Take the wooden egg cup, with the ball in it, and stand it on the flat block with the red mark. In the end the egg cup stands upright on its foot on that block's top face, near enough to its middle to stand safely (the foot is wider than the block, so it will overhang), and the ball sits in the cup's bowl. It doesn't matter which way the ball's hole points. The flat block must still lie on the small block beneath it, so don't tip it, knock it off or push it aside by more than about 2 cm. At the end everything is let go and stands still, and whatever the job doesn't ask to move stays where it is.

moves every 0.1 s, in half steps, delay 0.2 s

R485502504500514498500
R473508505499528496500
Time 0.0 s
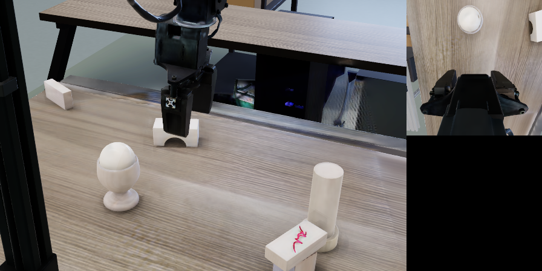C530 R496571380492600498464495407056

R449510512499530496500
R435512511499528494500
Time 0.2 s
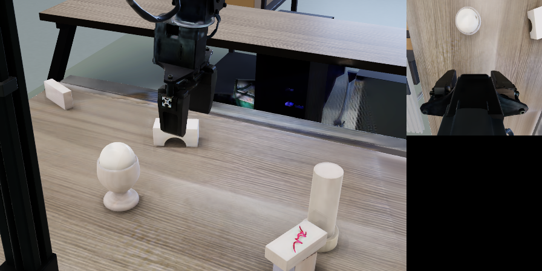C530 R495571380493600498457495410056

R456510507499514496500
R462512506500512498500
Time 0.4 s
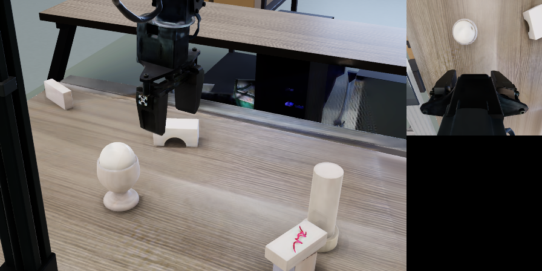C530 R489571382494600499446496416056

R462516506500520498500
R459518505498516498500
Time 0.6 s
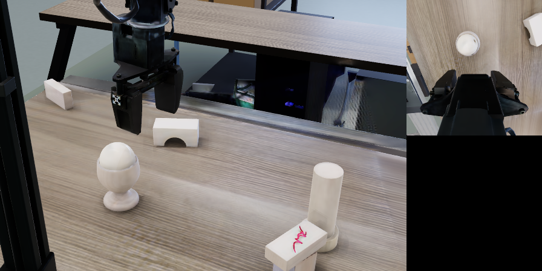C530 R485572383496600500442497419056

R475514502498508498500
R484520499496512497500
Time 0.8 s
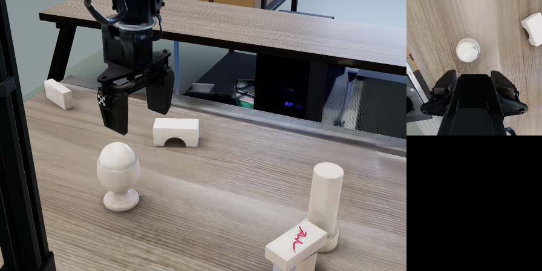C530 R481572384497600501436499423056

R488524500496518497500
R486524500498514498500
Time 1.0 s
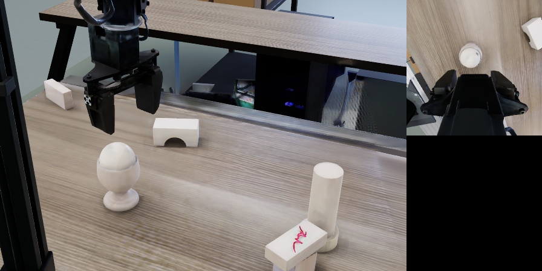C530 R479573384498600502433500425056

R488524498496512497500
R494526497496508499500
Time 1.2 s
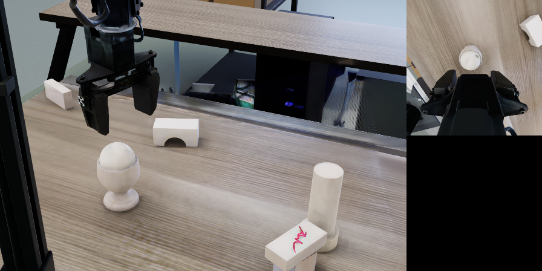C530 R478573385499600503429501430056

R498526498
R501528494
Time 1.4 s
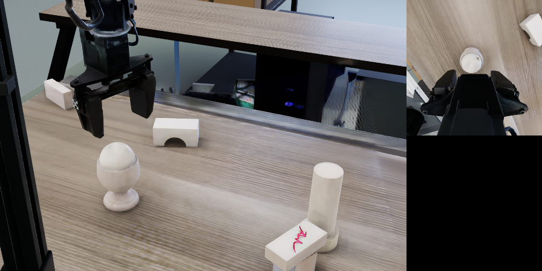C530 R477574385500600504427502432056

R501526494
R501520496
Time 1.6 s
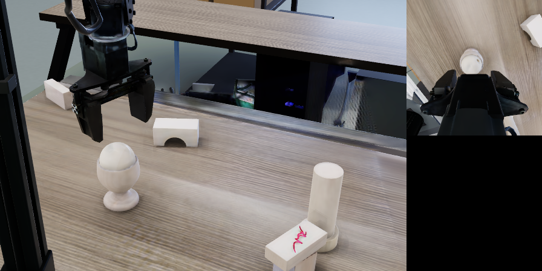C530 R476576385500600504427502432056

R501514496
R501512494
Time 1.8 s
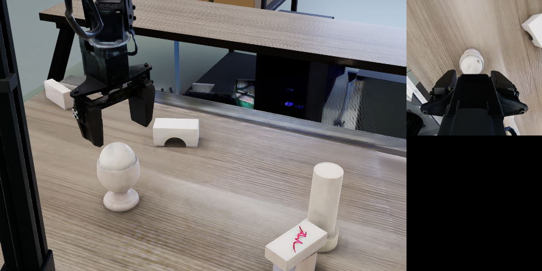C530 R476577385500600504427502432056

R501512494
R501512496
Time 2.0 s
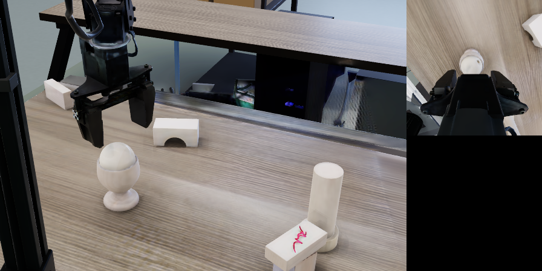C530 R476577385500600503427502432056

R501512496
R500508498
R502504498
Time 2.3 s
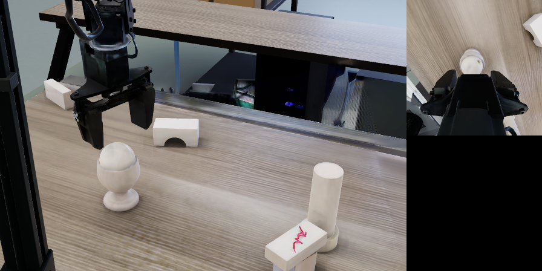C530 R476578385500600503427502432056

R502504498
hold
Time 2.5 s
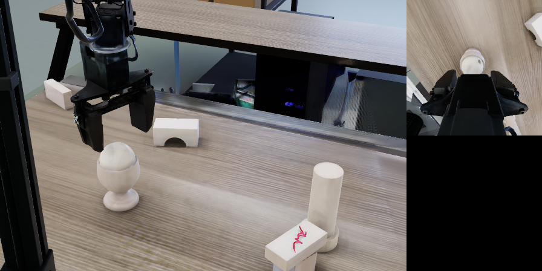C530 R476578385500600502426501432056

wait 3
R498506500
R498512500
R498512498
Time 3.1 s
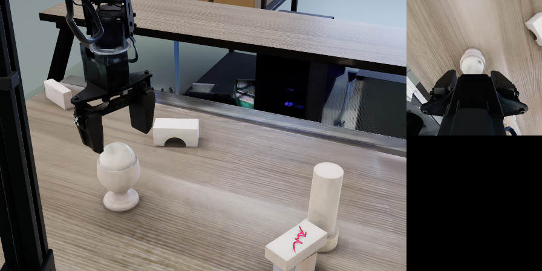C530 R476579385500600502426501432056

R496512499
R496512499
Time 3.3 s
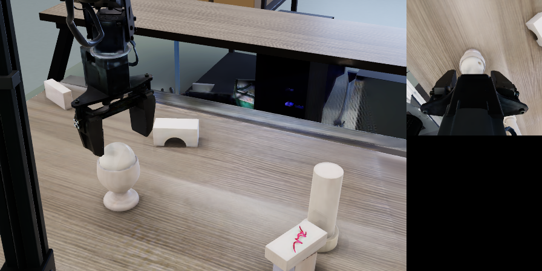C530 R476580385500600502426501433056

R496512499
R496512499
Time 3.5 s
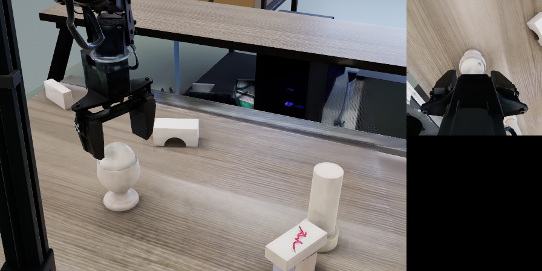C530 R476581385500600502426501433056

R494512499
R494512499
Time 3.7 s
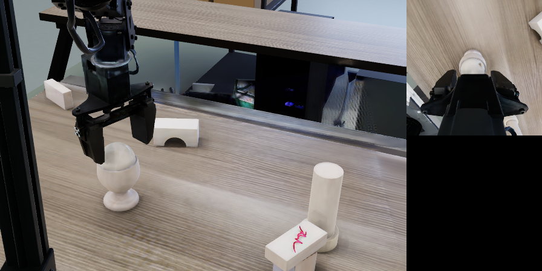C530 R476582385500600502426501433056

R494512499
R496514499
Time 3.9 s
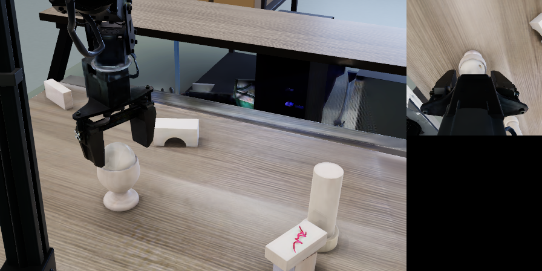C530 R476583385500600502426501433056

R496510499
R496512499
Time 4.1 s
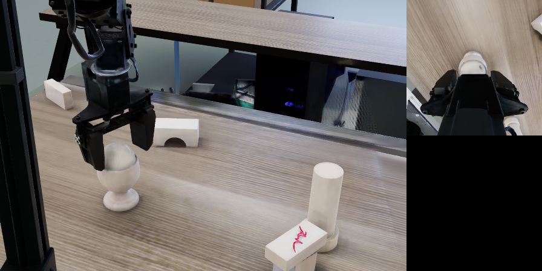C530 R476585385500600502426501433056

R496514501
R496512499
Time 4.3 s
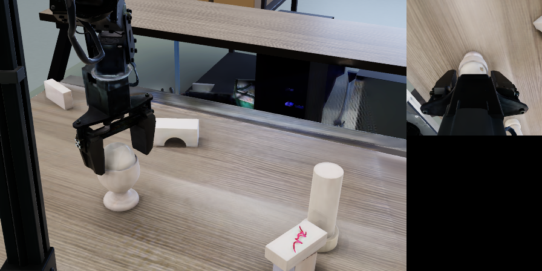C530 R476586384500600502426501433056

R496510499
R496512499
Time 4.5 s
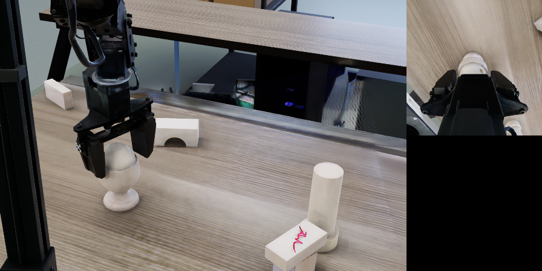C530 R476587385500600502426501433056

R496512499
R496506499498498500494
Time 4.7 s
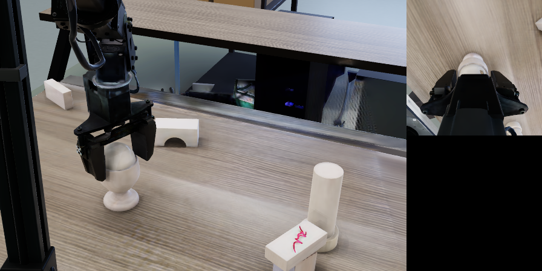C530 R476588385500600502426501433056

R496500501500498500494
R496500501500498500488
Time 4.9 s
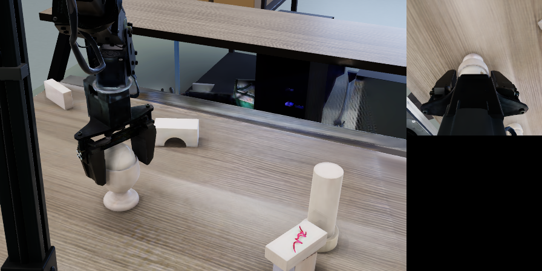C530 R476589384500600502426501433055

R496500501500500500488
R496500501500500500488
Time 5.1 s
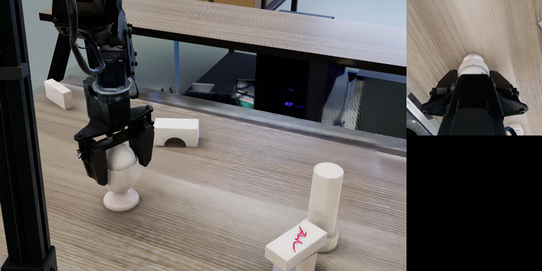C530 R476589384500600502426501433050

R498498502500498500494
R498500502500498500494
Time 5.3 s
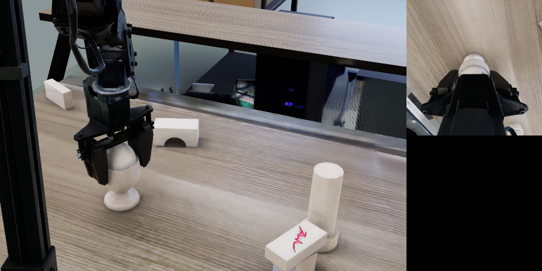C530 R476589384500600502426501433049

R498500500500500500494
R498500500500500500504
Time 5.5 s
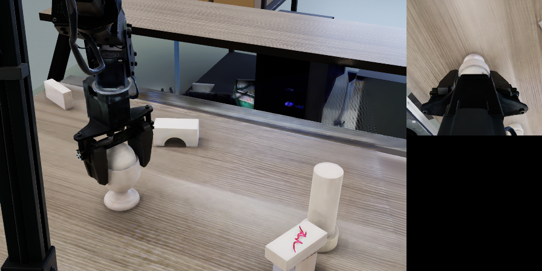C530 R476589384500600502426501433049

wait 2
R500482500
R500466500
R507440495500510500500
R517420493502520498500
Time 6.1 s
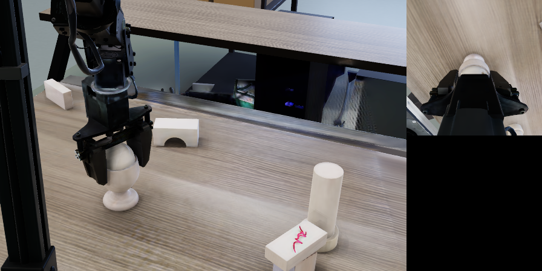C530 R476589384500600500426500433049

R543408483506524499500
R564416468506524499500
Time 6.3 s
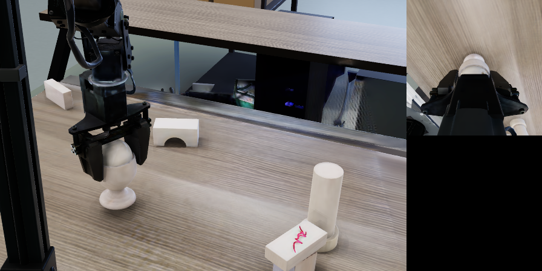C530 R475585382500600497424498435049

R577440463506526499500
R577460463506524499500
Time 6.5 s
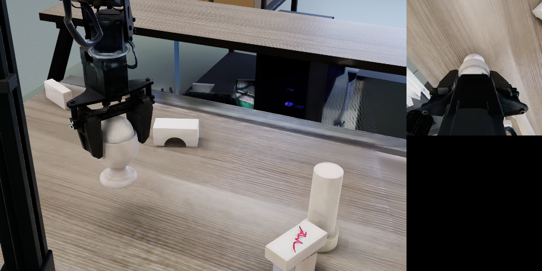C530 R478577380499600498420498440049

R570476461502520498500
R569486455500520498500
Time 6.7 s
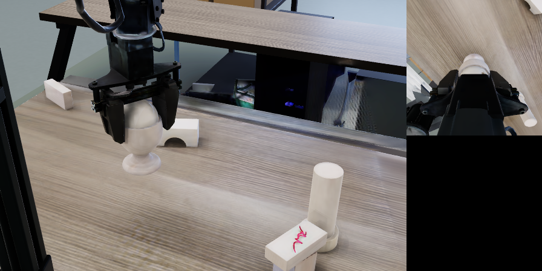C530 R485572378500600501415500447049

R569490453500520500500
R569490453500520500500
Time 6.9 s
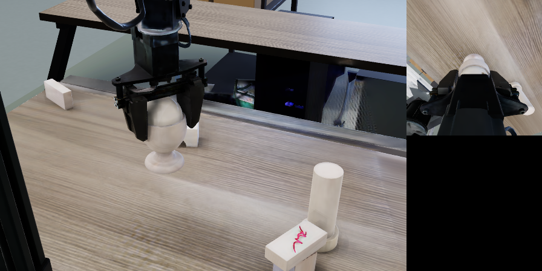C530 R491570375500600501412500452049

R569494453500522498500
R569494451500522498500
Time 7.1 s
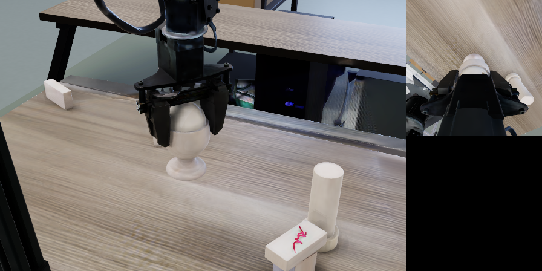C530 R498570371500600501410500457049

R565496450500520498500
R567498453500520498500
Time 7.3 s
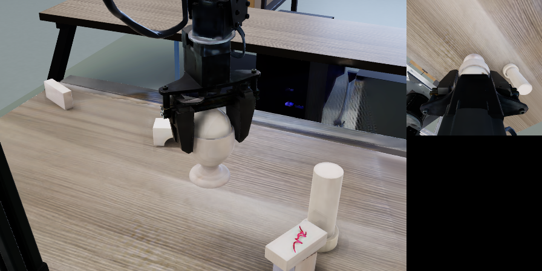C530 R504570367500600501407500463049

R562498456500520498500
R556498459500520498500
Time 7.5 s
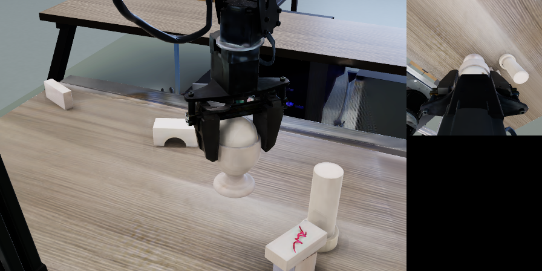C530 R510570363500600500405500468049

R537498472500514500500
R532504477500514500500
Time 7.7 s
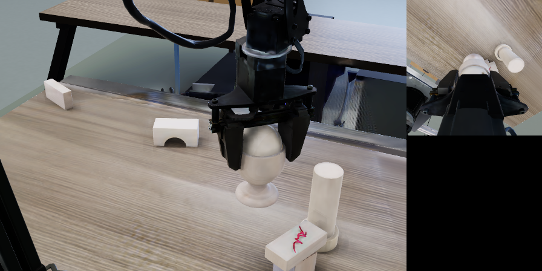C530 R515570359500600500404500473049

R528508478500514498500
R528506478500514498500
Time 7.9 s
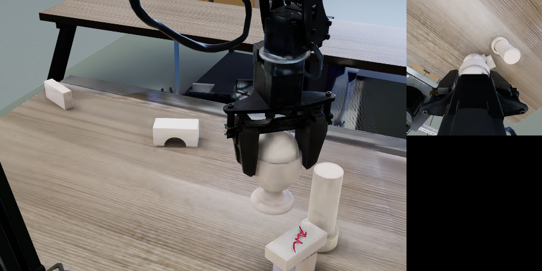C530 R517570357500600500403500477049

R525506482500512498500
R521504485500510498500
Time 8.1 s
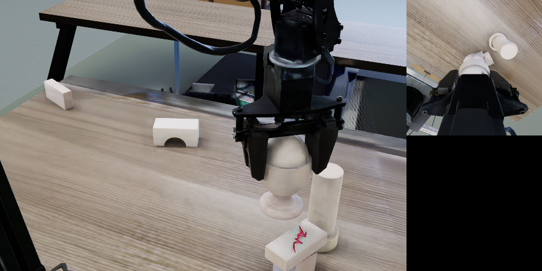C530 R519571355500600501402500481049

R516506491500506498500
R509510493
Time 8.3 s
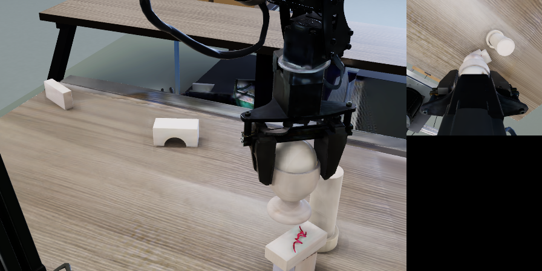C530 R521571354500600501401500484049

R507514493
R506516491
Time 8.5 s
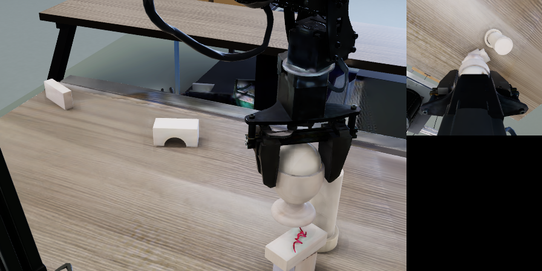C530 R522572354501600501401501485049

R506510491
R507504493
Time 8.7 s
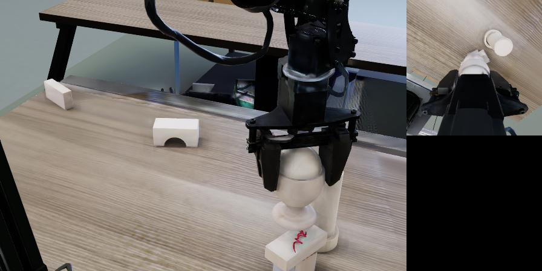C530 R522573354501600501401501485049

R507500493
R507500493
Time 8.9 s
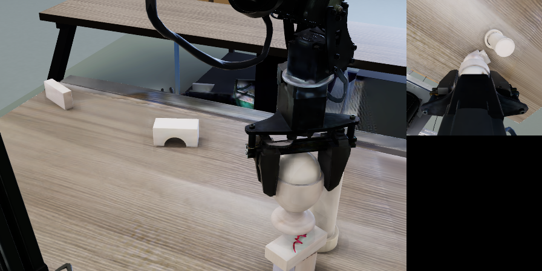C530 R522574354501600501401501485049

R507498493
R507498493
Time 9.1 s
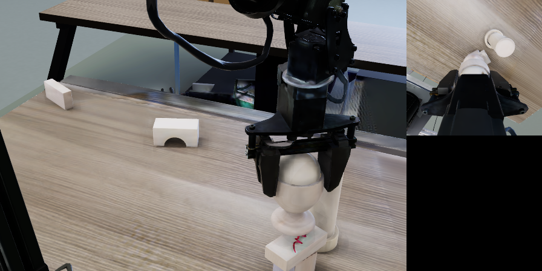C530 R522574354500600501401500485049

R505500495
R503500496
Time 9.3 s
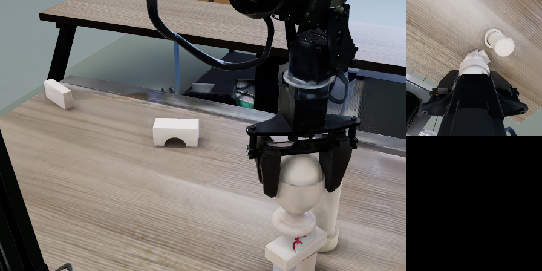C530 R522574354500600501401501485049

hold
hold
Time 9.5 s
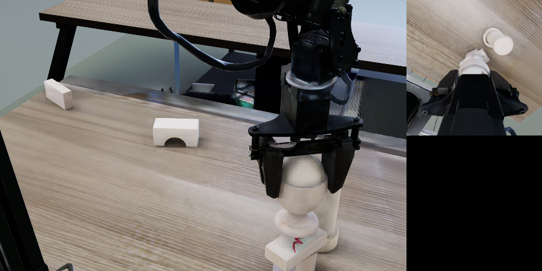C530 R523574354501600501401501486049

hold
R501504494
R502508490
R501510494
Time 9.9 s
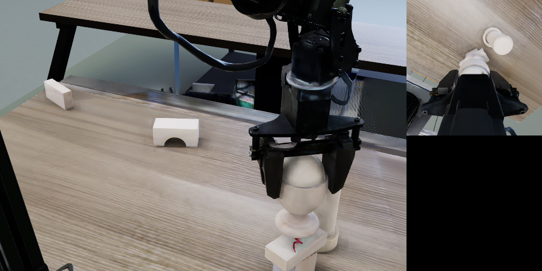C530 R523575354501600501401501486049

R500510498
R500508500
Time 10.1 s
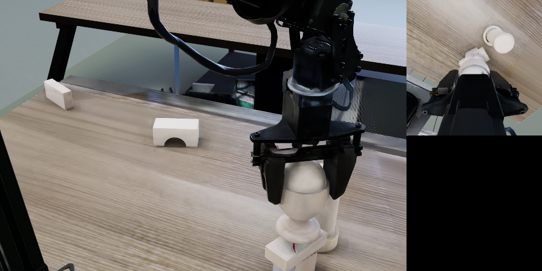C530 R523575353501600501401501486049

R500510500
R500510500
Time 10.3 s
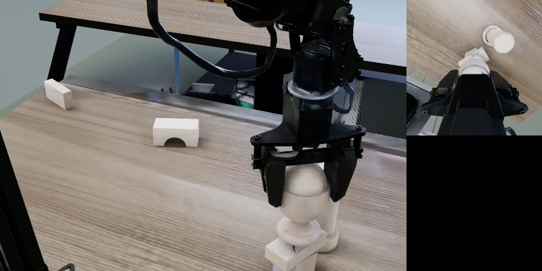C530 R523576353501600501401501486049

R500512500
R500512500
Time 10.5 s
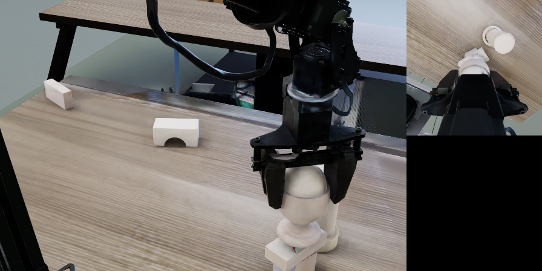C530 R523577353502600501401502486049

R498510500
R498510500
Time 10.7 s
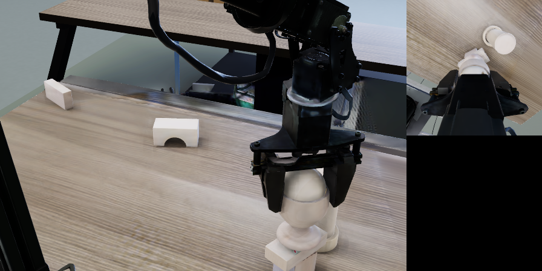C530 R523578353502600501401502486049

R500512500
R500500500
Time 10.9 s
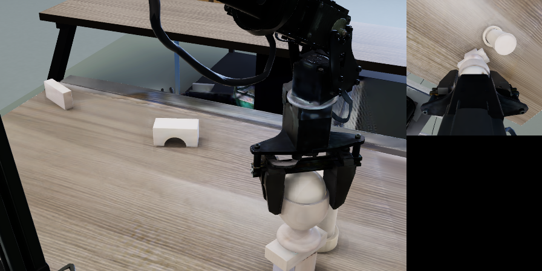C530 R523578353502600501401502486049

R500500500
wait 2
R500502500500500500514
R500502500500500500508
R500502500500500500506
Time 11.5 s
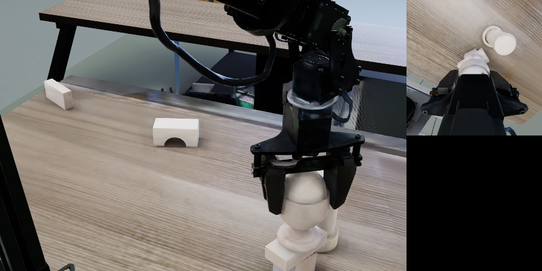C530 R523578353502600501401502486049

hold
hold
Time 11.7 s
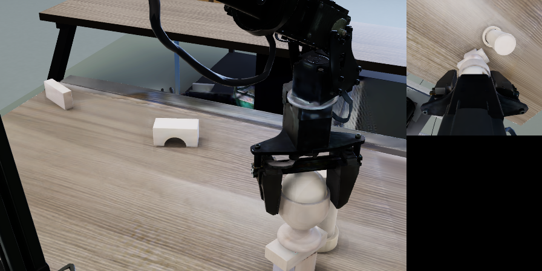C530 R523578353502600501401502486055

hold
R500486500
R500474500
R500450500
R502430502
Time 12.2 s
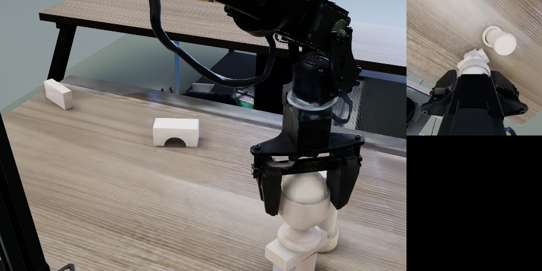C530 R523578353501600501401501486055

R504418503
R504416503
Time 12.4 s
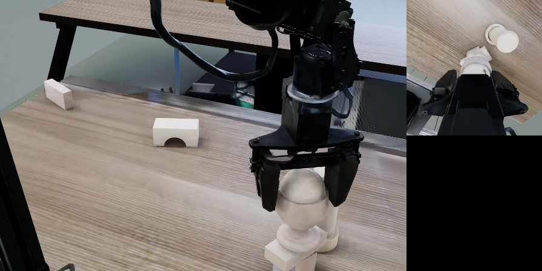C530 R522575352499600499401499486055

R504446503
R504474503
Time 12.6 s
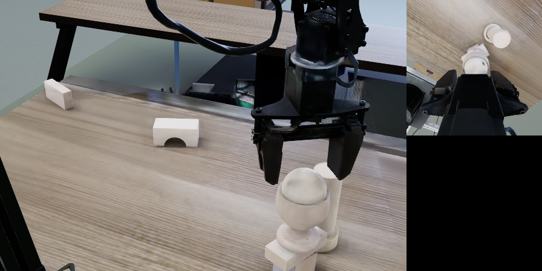C530 R523568352499600499401499486055

R500490500
R500490500
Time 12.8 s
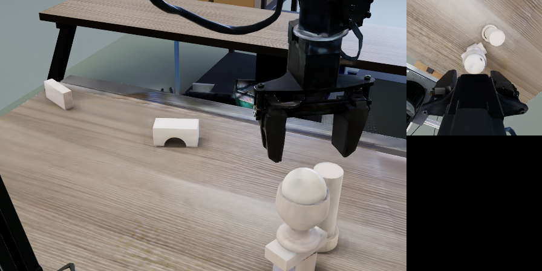C530 R523564353500600500401500486055

R500490500
R500490500
R500492500
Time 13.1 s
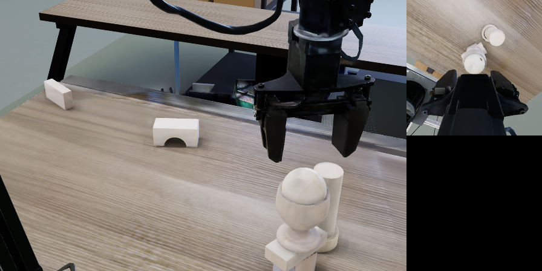C530 R523564353500600500401500486055

R500494500
hold
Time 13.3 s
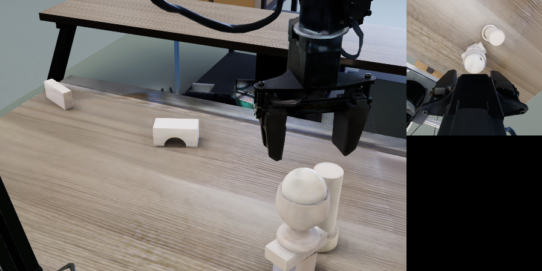C530 R523563353500600500401500486055

hold
hold
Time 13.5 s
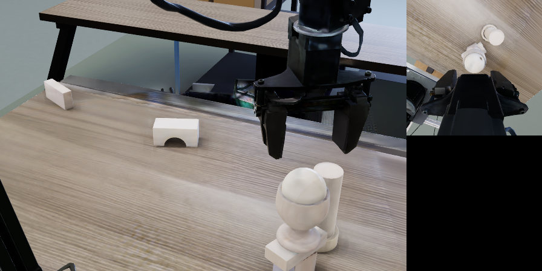C530 R523563353501600500401501486055

hold
hold
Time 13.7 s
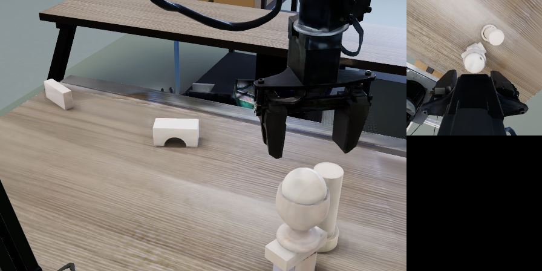C530 R523563353501600500401501486055

hold
hold
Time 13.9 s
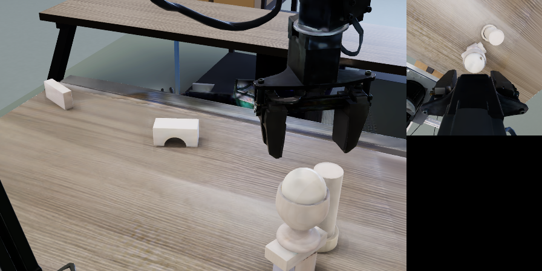C530 R523563353501600500401501486055

hold
hold
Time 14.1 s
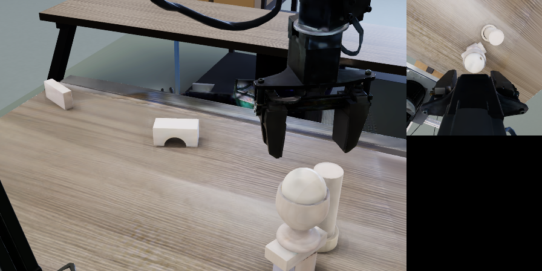C530 R523563353501600501401501486055

hold
hold
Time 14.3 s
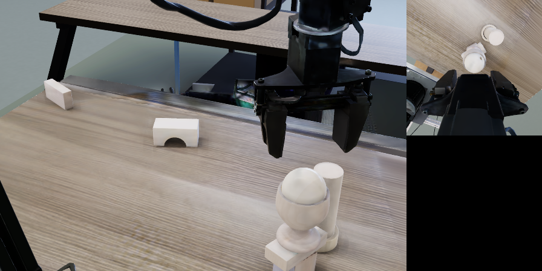C530 R523563353501600501401501486055

hold
hold
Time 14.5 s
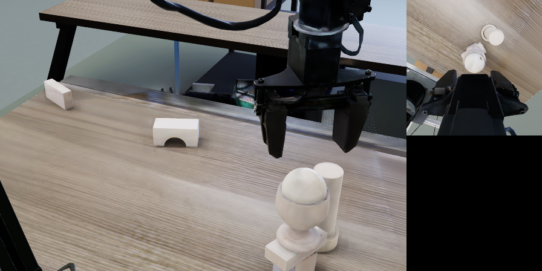C530 R523563353501600501401501486055

done
